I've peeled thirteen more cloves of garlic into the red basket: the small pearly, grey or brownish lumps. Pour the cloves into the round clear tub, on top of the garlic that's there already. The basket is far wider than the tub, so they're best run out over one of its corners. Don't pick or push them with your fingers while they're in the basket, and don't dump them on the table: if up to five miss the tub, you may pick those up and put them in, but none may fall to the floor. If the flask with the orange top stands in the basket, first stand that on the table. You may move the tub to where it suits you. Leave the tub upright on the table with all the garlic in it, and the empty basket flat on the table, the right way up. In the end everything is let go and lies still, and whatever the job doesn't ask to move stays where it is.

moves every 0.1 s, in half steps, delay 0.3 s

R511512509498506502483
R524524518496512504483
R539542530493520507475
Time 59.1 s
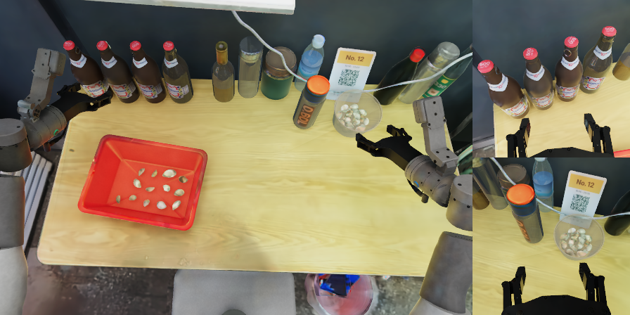C569 R582670332476559577596503528072e581660209 L418668358520556580597501474073e403650229

R553554541491526509484
R564568552487532513481
R575576558486536516488
R566568555488534515493
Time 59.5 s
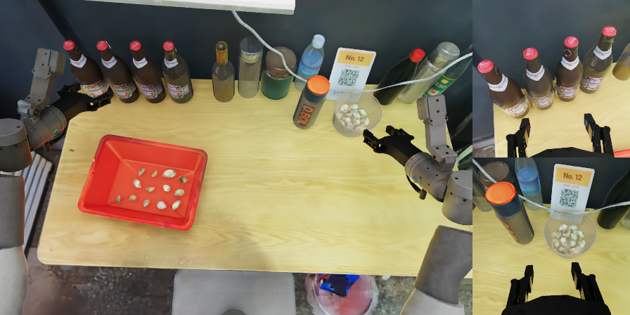C569 R587675335481561577598505520052e579661211 L418668358520556580597501474073e403650229

R555560548489530513500
R542544538493522509500
R531532529495516507500
R516516516498508504500
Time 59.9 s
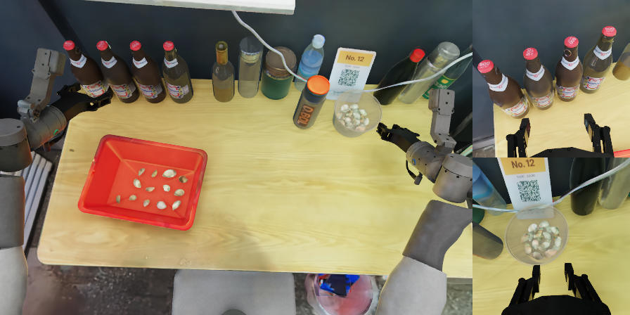C569 R603691346495567574599516493033e573661226 L418668358520556580597501474073e403650229

R503504506
hold
hold
hold
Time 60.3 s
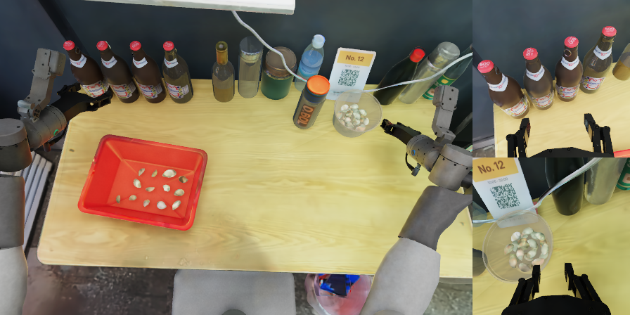C569 R608697351499569572597519483033e571660234 L418668358520556580597501474073e403650229

R499508508
R500516518
R499530532
R498538542
R497542545
R498540542
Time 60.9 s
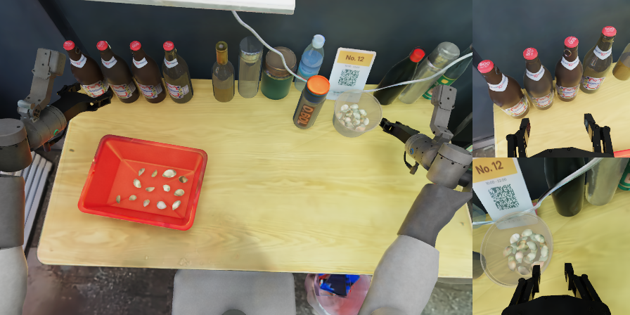C569 R608699353499569572597519483033e571659236 L418668358520556580597501474073e403650229

R500534536
R501528530
R502518522
R501512514
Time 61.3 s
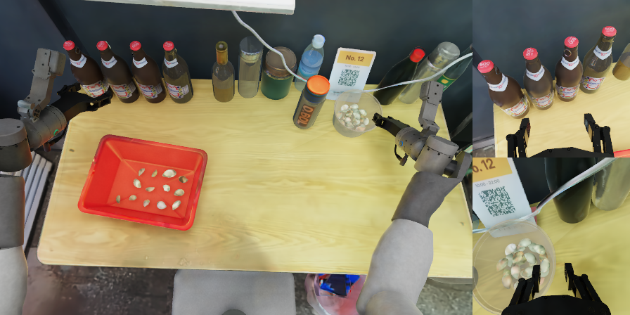C569 R608707362499569572597520483033e571656243 L418668358520556580597501474073e403650229

R503504508500500498467
R502502502500500498467
R504498500500500500479
hold
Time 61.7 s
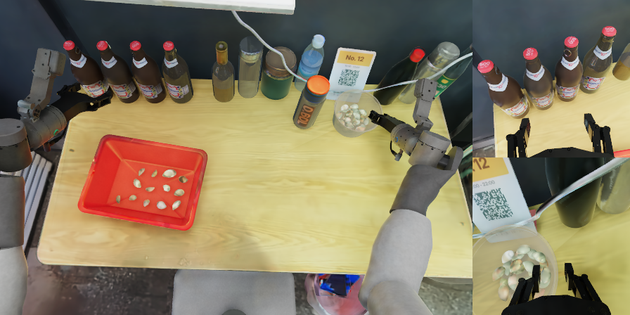C569 R607711366499569572597520483027e572654247 L418668358520556580597501474073e403650229

hold
hold
hold
hold
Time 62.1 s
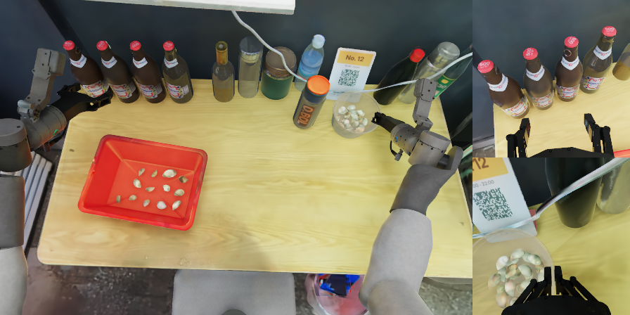C569 R608711366499569572597520483004e572654247 L418668358520556580597501474073e403650229

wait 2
R500492496
R499484492
R494474479500496498496
R486472465500492500496
R478472444500486498496
R474474428500480498496
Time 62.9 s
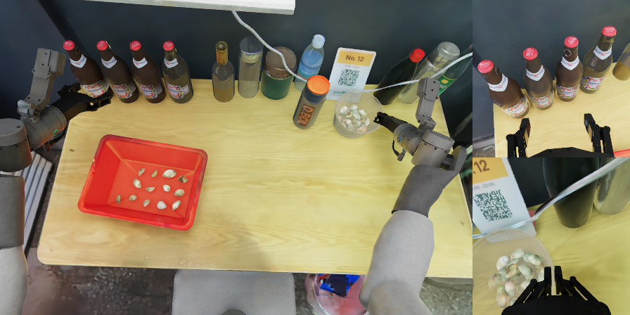C569 R608708364498569572597520483004e572655245 L418668358520556580597501474073e403650229

R457480418500474498496
R445488417500470498496
R424496426500464498496
R417498434498464498496
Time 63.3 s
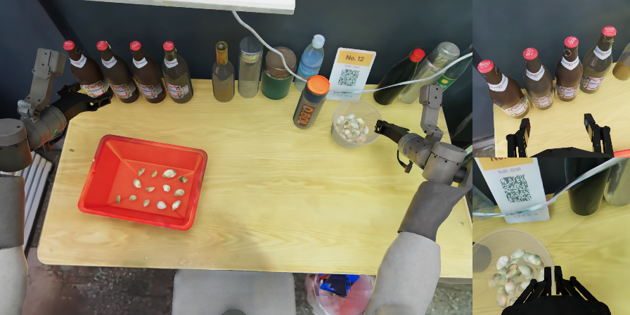C569 R602702353490569572598520495004e574659234 L418668358520556580597501474073e403650229

R400500446498462498496
R392502453500460498496
R387502456500458498496
R387502456500460498496
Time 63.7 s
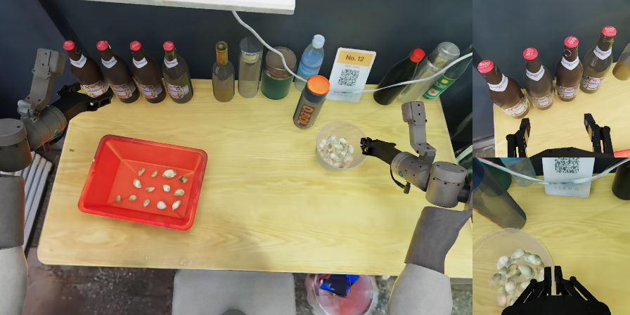C569 R589700340475569568597520516004e578660221 L418668358520556580597501474073e403650229

R387502458500460500496
R387504458500460500496
R389502457500460498496
R387502458500460498496
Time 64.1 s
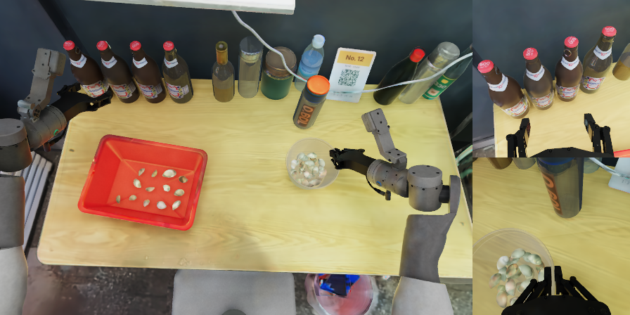C569 R564700331455569556587520546004e581660215 L418668358520556580597501474073e403650229

R397508463502464500496
R408514468502470500496
R429526471500480500496
R443532478500486500496e500500504
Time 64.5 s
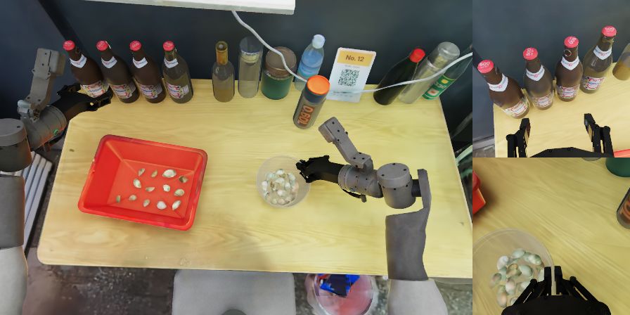C569 R541701322441569541571519568004e583659215 L418668358520556580597501474073e403650229

R466534485500492500496e502498502
R485534490
R494524497
R494518497
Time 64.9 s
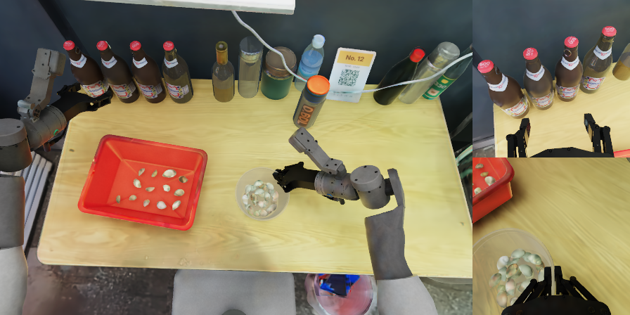C569 R528706317436569534561519577004e583659216 L418668358520556580597501474073e403650229

R498508500
R498504500
hold
hold
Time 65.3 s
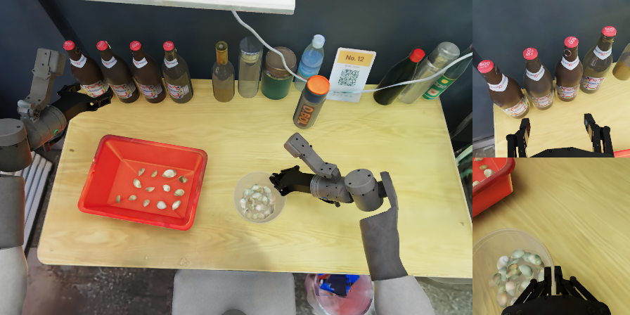C569 R527710316436569533560519578004e582660216 L418668358520556580597501474073e403650229

hold
R498500500500500500529 L503506486500508502494
R498500500500500500529 L503510472500516504494
R498500500500500500522 L503522451501526510492
R500500500500500500505 L505528437503534512495
R510492495 L505538415502544516492
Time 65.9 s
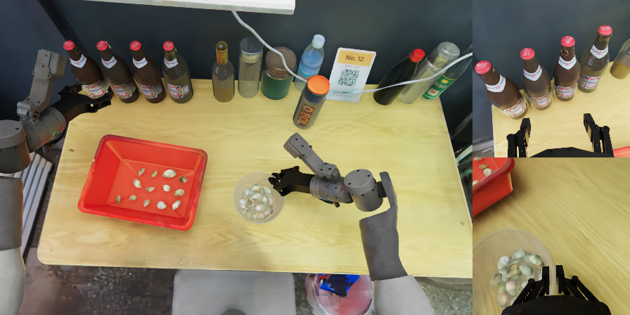C569 R527710316436569533560519578018e582660216 L419668357523556580596502471070e401649227

R517484492 L504544403502550518494
R535470484500500500509 L503548397502552520492
R544460479500500500509 L505550395502554518495
R564454477500502498516 L505548395502554518493
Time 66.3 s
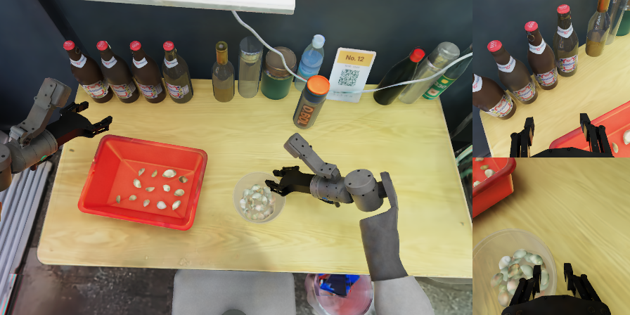C569 R527709316436569533560519578031e583659215 L421673343540556573583511445061e391641216

R574450476500502498511 L501548397502554518495
R592452478500500498517e574460476 L503546397502554518492
R602456479500500500512e580450477 L503546399502552518495
R615462482500500496518 L505544399502552518494
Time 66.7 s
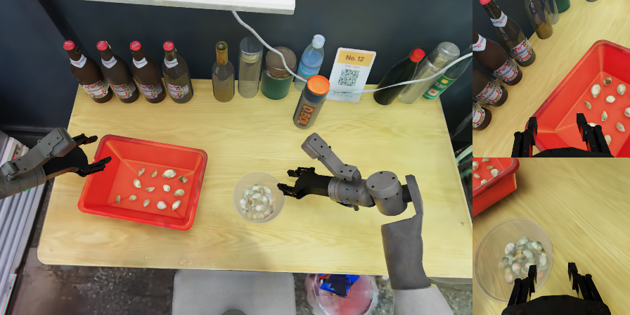C569 R537701312436569533560519578045e590656211 L424682323559560554553522418053e384631207

R613462480500500498512 L505542399502554518500
R607462483500502498509 L505536413502546516500
R599468483e564436481 L506532425501538514500e484458504
R575474488e559436488 L506524441501530508500e485460508
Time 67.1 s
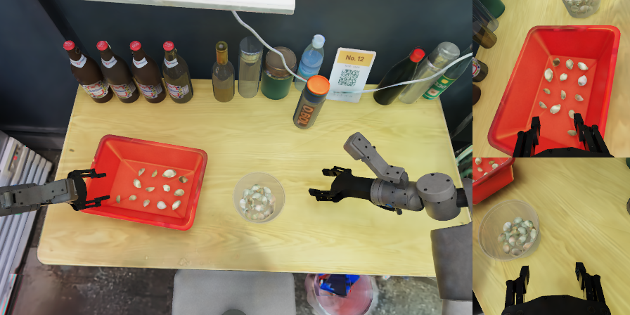C569 R556691308435569532559519578066e603648207 L426690302568567531514529405045e380623204

R561488487 L503520453501524506500
R529494493 L501512476500512504500
R512498497e510486499 L501504492
Re508490499
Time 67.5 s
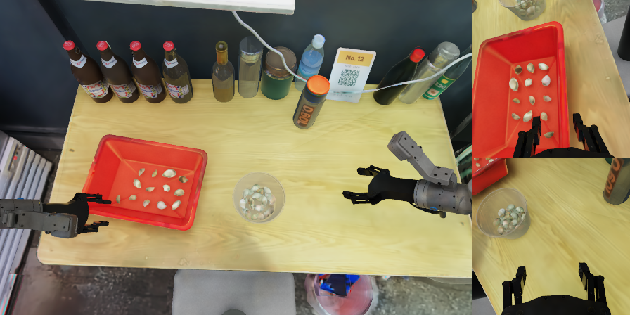C569 R573685305436569533560519578071e613638204 L427695288568572515487532406044e378617204

R502502498
hold
hold
hold
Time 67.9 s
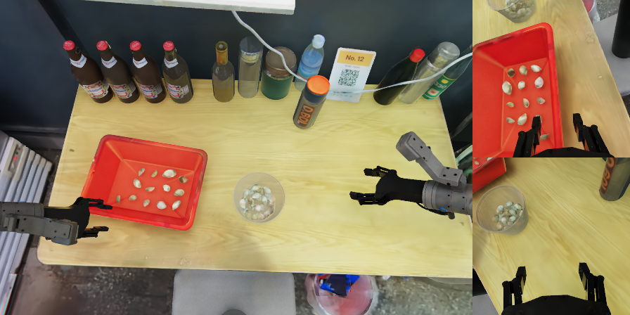C569 R575684305436569533560519577071e615636203 L427696287568572512484531406044e378617204

L508510501
L516518502
L531528505
L539538508
L543540509e515538512
L543538509e515536512
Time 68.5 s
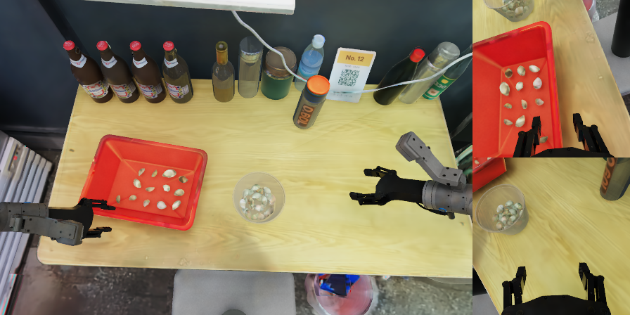C569 R575684305436569533560519577071e615635203 L429699287567573512483531406044e378619204

L537534508
L533528507
L523518506
L515512504
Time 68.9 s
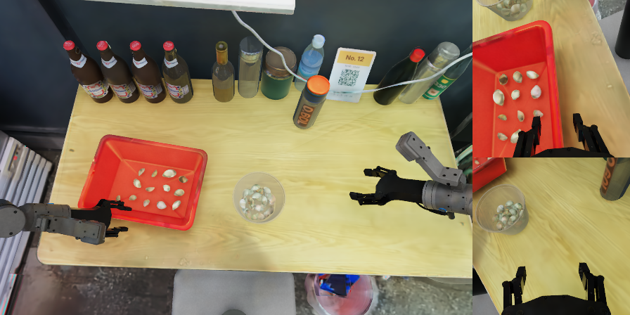C569 R575684305436569533560519577071e615635203 L436707288567573512483531406044e381626206

L506506503500498500460
L504502502500498500460
L504500500500500500468
L502500500500500498487
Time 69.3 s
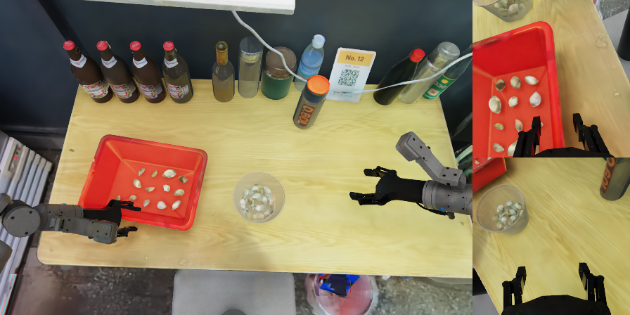C569 R575684305436569533560519577071e615635203 L440711289567573512483531406038e383630207

L502500500500500498487
L502500500500500500487
hold
hold
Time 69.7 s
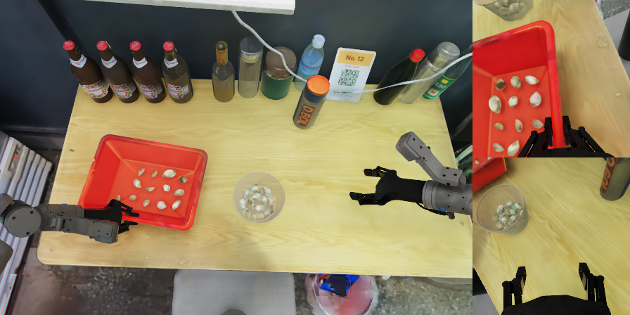C569 R575684305436569533560519577071e615635203 L440711289567573513484531406014e383630207

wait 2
L502488502
L506476503
L509458509
L511448513
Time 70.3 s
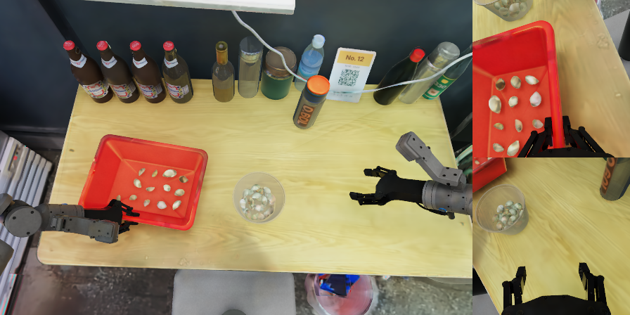C569 R575684305436569533560519577071e615635203 L440711289567573512484531406014e383630207

L523438524506508503490
L531434531511512505490
L545436547517518506490
L552444551521522508490e503508552
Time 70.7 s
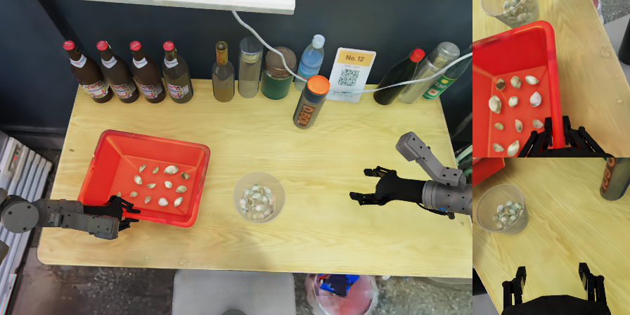C569 R575684305436569533560519577071e615635203 L443703290567573512483531406014e382628208

L567446561525528507490e511516567
L567452565527532511490
L574452569527532511490
L574454569527530509490
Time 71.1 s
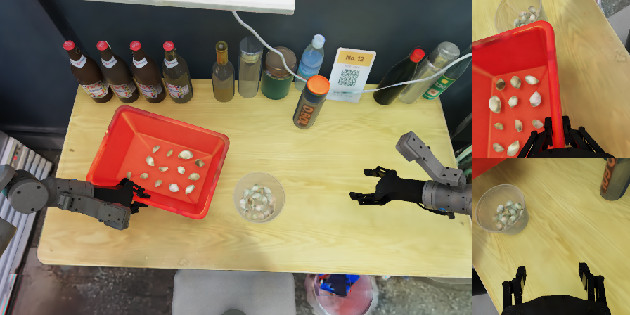C569 R575684305436569533560519577071e615635203 L452693298565576511469539414014e383629216

L575458564529530507490e527502582
L575464560531530507490e522490578
L570476555531530507490
L576482548532528503490
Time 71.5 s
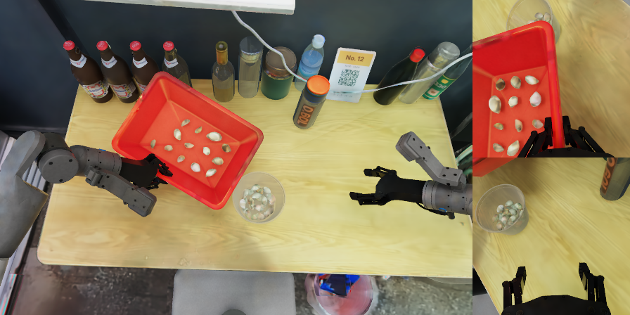C569 R575684305436569533560519577071e615635203 L466685310561579511447550431014e390636230

L575490542532528499490
L574494538532528497490e528504539
L574496538532526497490e530504537
L572498535532526499490
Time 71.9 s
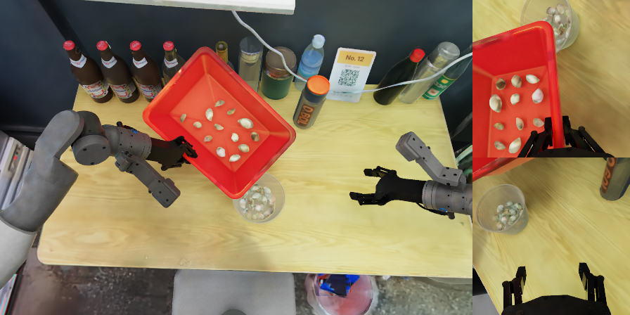C569 R575684305436569533560519577071e615635203 L478682320559579516434559453014e395636241

L565498529528522497490
L555496526524518497490
L540496520516514498490
L532496515512510497490
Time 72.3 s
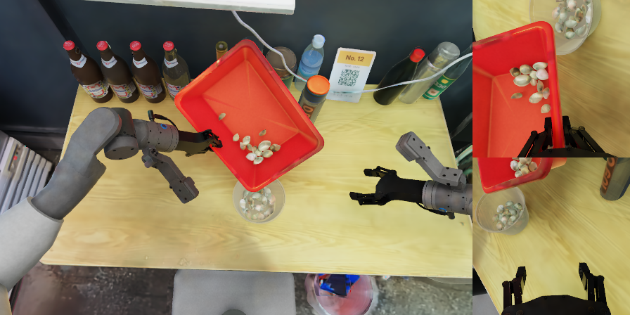C569 R575684305436569533560519577071e615635203 L494682328565573522428568485014e402639249

L517496510508504497490
L506496503
L502496502
L502496500
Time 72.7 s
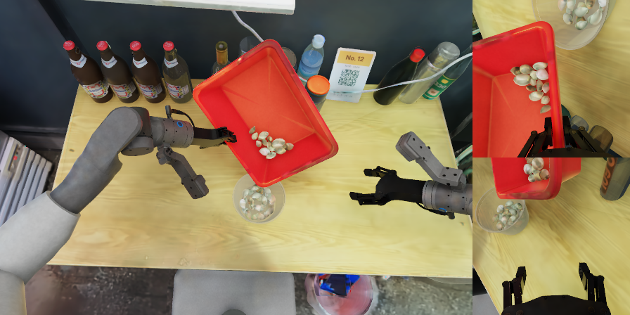C569 R575684305436569533560519577071e615635203 L501682332567570524428569499014e407641252

L502496500
hold
hold
hold
L498500500504502500490
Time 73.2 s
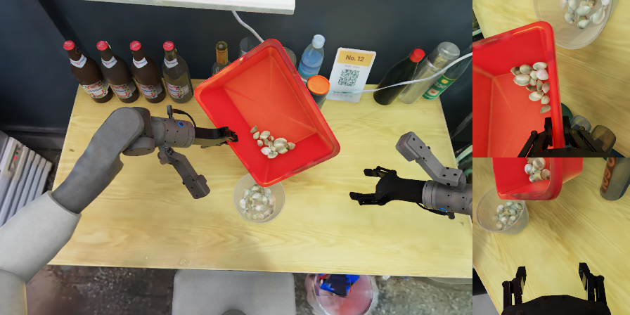C569 R575684305436569533560519577071e615635203 L502682332568569524428570500014e407641252

L498502498508502497490
L493506495514502495490
L495504494519502492490
L493506491523502490490
L493506489527502489490
L492506485527502491490
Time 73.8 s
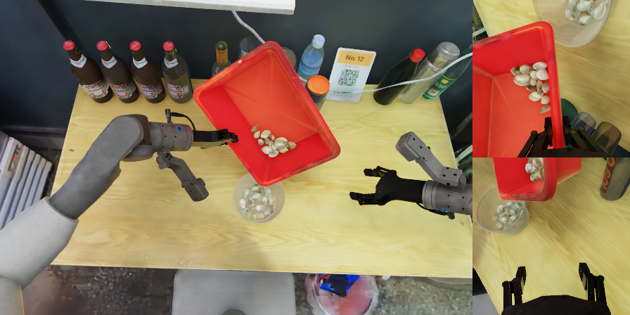C569 R575684305436569533560519577071e615635203 L502682332570565529431572507014e405642249

L494502483527502491490
L494498483525502491490
L494502481523500493490
L496502480521500494490
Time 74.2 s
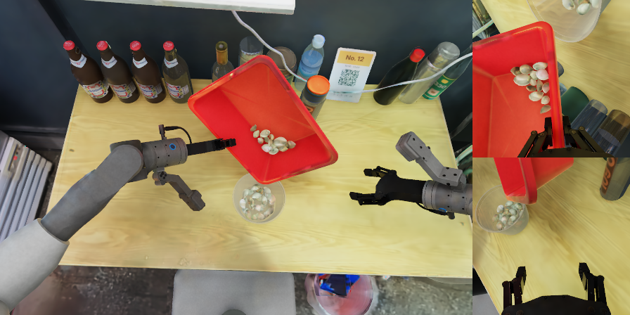C569 R575684305436569533560519577071e615635203 L501682330575555538436574520014e401643241

L498502480519502494490
L498502484516502496490
L498502484514500499490
L498502484514500497490
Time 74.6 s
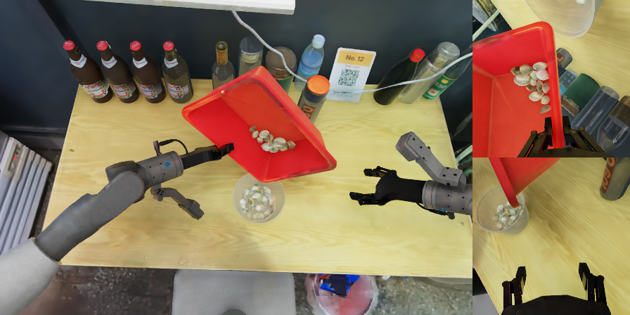C569 R575684305436569533560519577071e615635203 L500681328578541548440572535014e397643234

L498502484512502497490
L497504486512502499490
L497504488514500499490
L499504486512500497490
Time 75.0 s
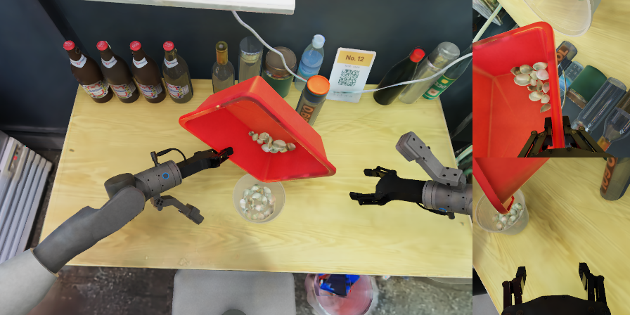C569 R575684305436569533560519577071e615635203 L500681325579533552442570542014e396643230

L498506484512502497490
L497506486512502497490
L495506486512500499490
L497506486512500499490
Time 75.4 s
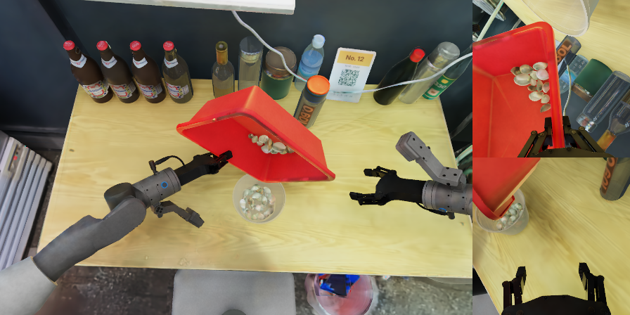C569 R575684305436569533560519577071e615635203 L499680323579526555444567549014e395643227

L498504484512502497490
L499506486514502497490
L497506486514500499490
L498508484514500497490
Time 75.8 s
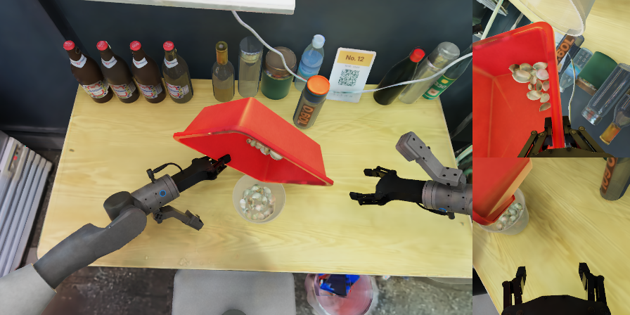C569 R575684305436569533560519577071e615635203 L498680321580520557446564555014e395644225

L500506482514502497490
L500510482514502497490
L500508482516500496490
L500512480516500496490
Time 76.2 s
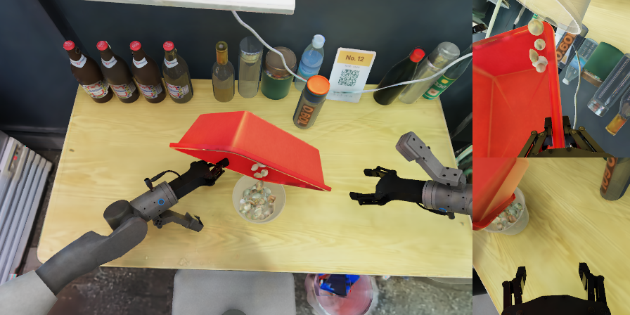C569 R575684305436569533560519577071e615635203 L497680319580511559447559561014e395645223

L500512480516502496490
L500510482514502497490
L500510484512500497490
L501508486510500499490
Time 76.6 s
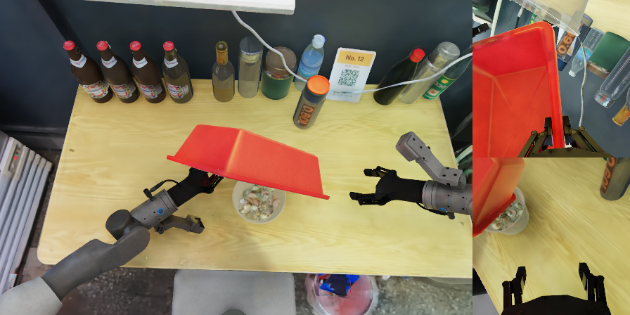C569 R575684305436569533560519577071e615635203 L497681316580502559449553568014e397646221

L501508488508502499490
L503504494
L504504496
L504502496
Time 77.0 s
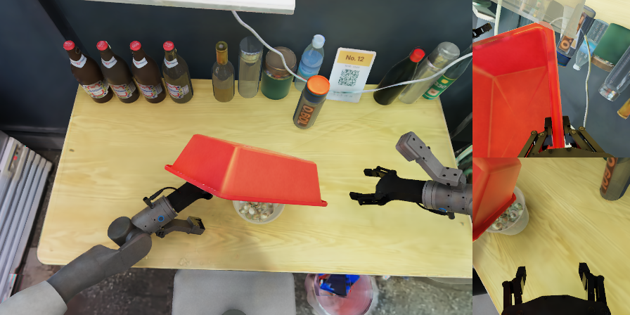C569 R575684305436569533560519577071e615635203 L496682314580495560450548572014e398648220

L504502496
L504502496
L502502496
hold
hold
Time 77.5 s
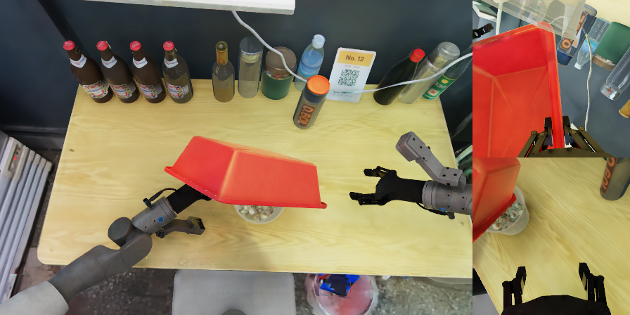C569 R575684305436569533560519577071e615635203 L496682314580494559450547573014e399648220

hold
L503496506492500503490
L503492512484500504490
L504480522475500507490
L505474530467498510490
L506464536461498510490
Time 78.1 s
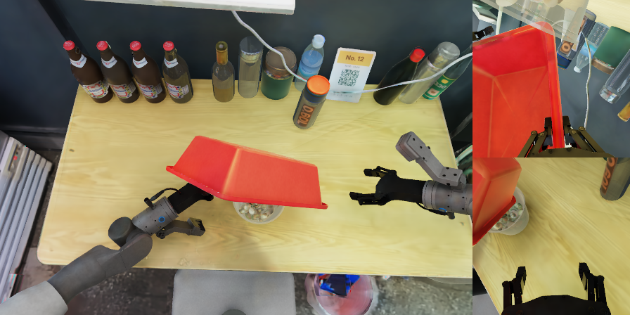C569 R575684305436569533560519577071e615635203 L497683314581498559450550571014e398648220

L506464536455498513490
L502468534453498513490
L497470532453498511490
L491480529453494511490
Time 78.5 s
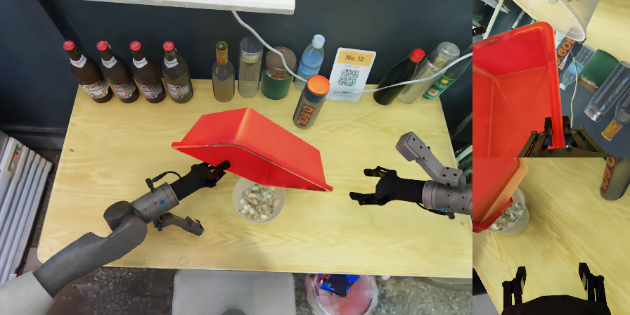C569 R575684305436569533560519577071e615635203 L498681319579521557445564553014e394643224

L489484527453492511490
L482490518453492509490
L471492515455488509490
L454496503454484507490
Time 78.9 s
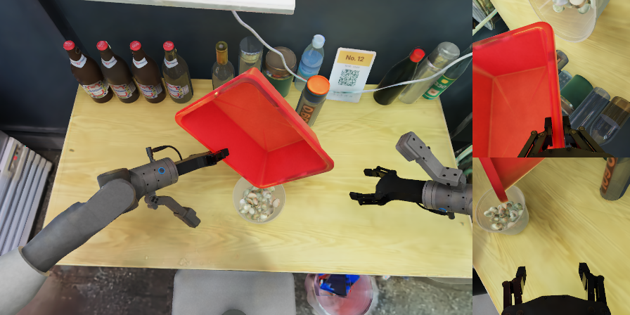C569 R575684305436569533560519577071e615635203 L497679323574548547437574523014e394641232

L447496494454480503490
L430502483456476503490
L419504474456472501490
L414506465456470501490
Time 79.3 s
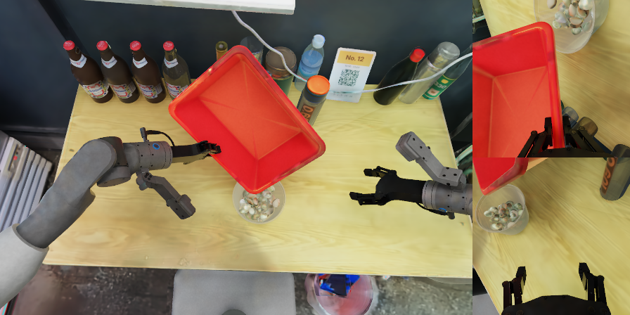C569 R575684305436569533560519577071e615635203 L491679323568566532433574489014e395639238

L411510461458470500490
L413518453459470496490
L412528449461468494490
L411540439463468494490
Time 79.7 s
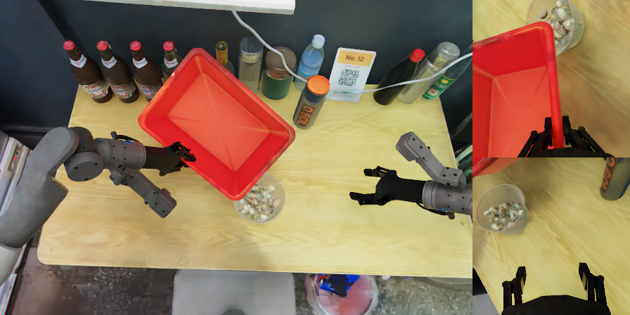C569 R575684305436569533560519577071e615635203 L475681316563575521440564452014e389633234

L412546433465468492490
L414554431467468489490
L416560430469468491490
L429564439475474493490
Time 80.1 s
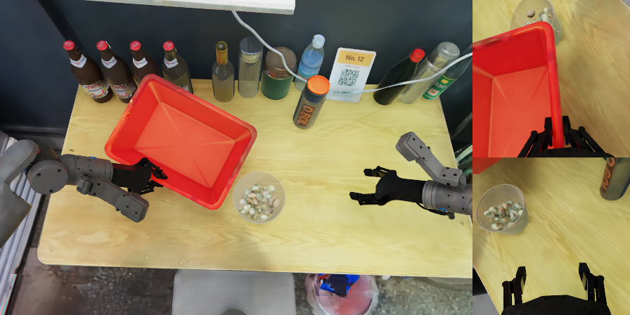C569 R575684305436569533560519577071e615635203 L459687305564576514457550424014e381624224

L442564448479480494490
L460562462485486496490
L473558475492490497490
L491544489496496498490
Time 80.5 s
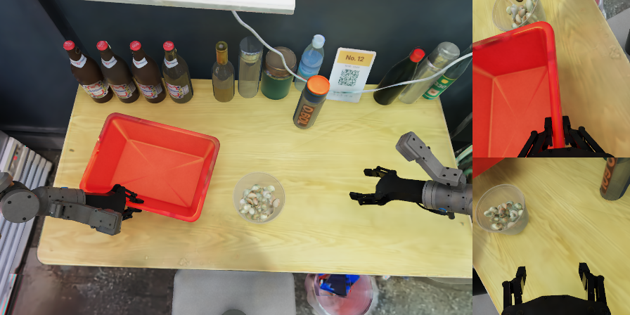C569 R575684305436569533560519577071e615635203 L446697294566574513476537410014e376614216

L497534494
L502520502
L502510504
L500504502
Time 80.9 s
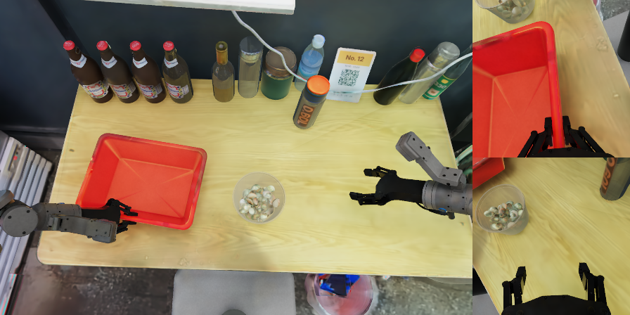C569 R575684305436569533560519577071e615635203 L440709289567573512484531406014e377616214

L500500500
hold
hold
L500500500500500500523
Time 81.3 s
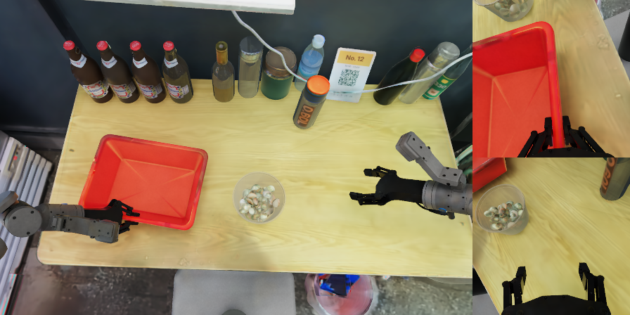C569 R575684305436569533560519577071e615635203 L440711289567573513484531406014e378618215

L500500500500500500523
L500500500500500500519
hold
hold
hold
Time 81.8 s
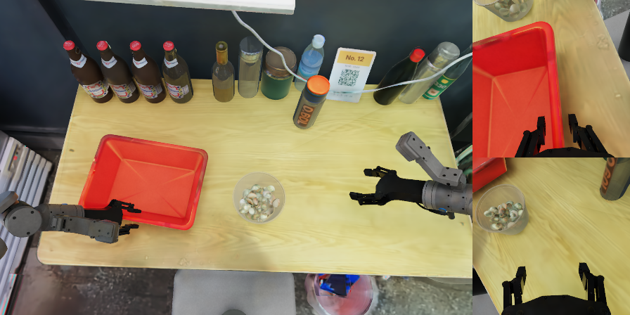C569 R575684305436569533560519577071e615635203 L440711289567573512484531406033e378618215

hold
L490490497500500500511
L477478496500500500511
L459456494500500500529
L451442491500500500523
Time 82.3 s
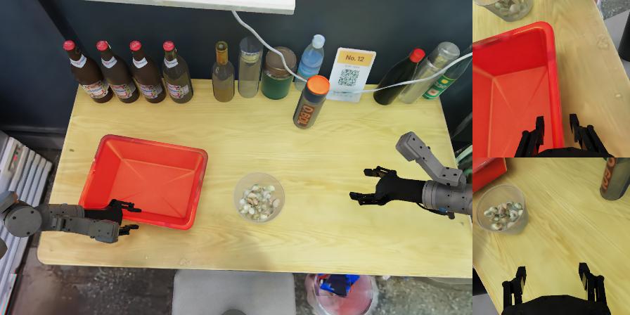C569 R575684305436569533560519577071e615635203 L440711289567573513484531406037e377617215

L445434490500500502519
L446432488500502502507
L459446490
L469460493
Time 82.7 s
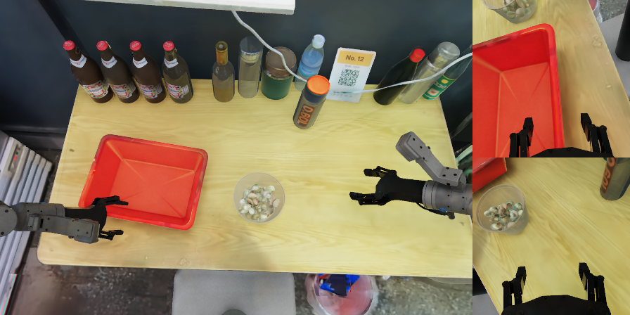C569 R575684305436569533560519577071e615635203 L433701288568572513485531406066e375606214

L485480496
L494496497
hold
hold
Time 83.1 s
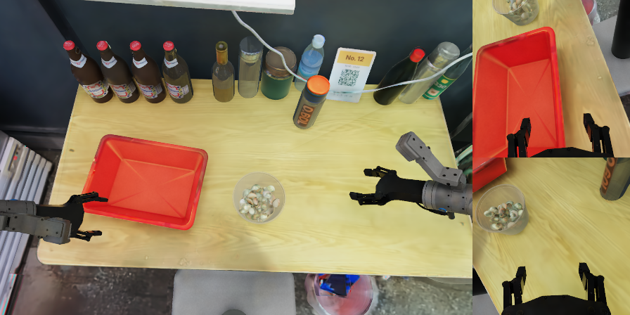C569 R575684305436569533560519577071e615635203 L425691286568573513484531406071e373592215

hold
hold
hold
hold
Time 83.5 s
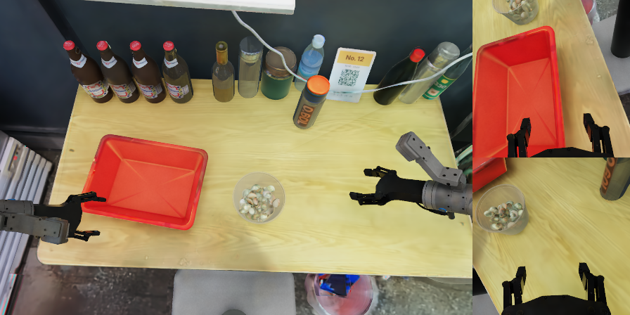C569 R575684305436569533560519577071e615635203 L425691286567573513484531406071e373591215

hold
hold
hold
hold
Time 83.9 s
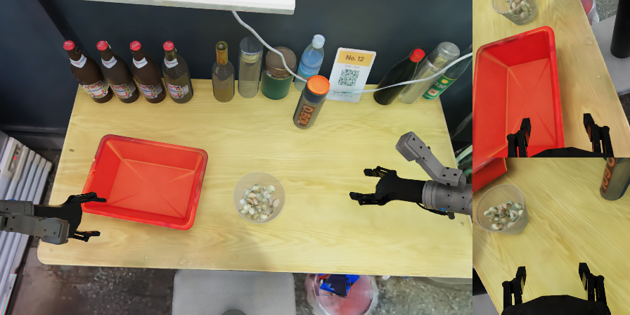C569 R575684305436569533560519577071e615635203 L425691286567573512484531406071e373591215

hold
hold
hold
hold
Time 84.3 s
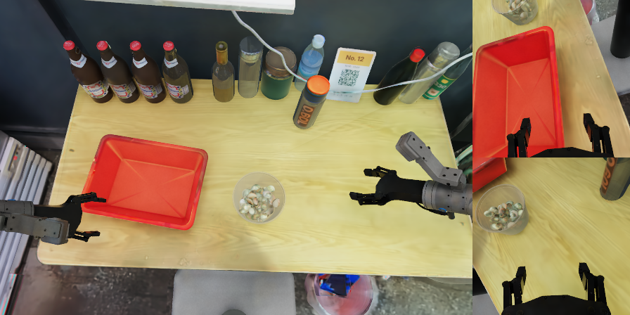C569 R575684305436569533560519577071e615635203 L425691286567573512484531406071e373591215

done
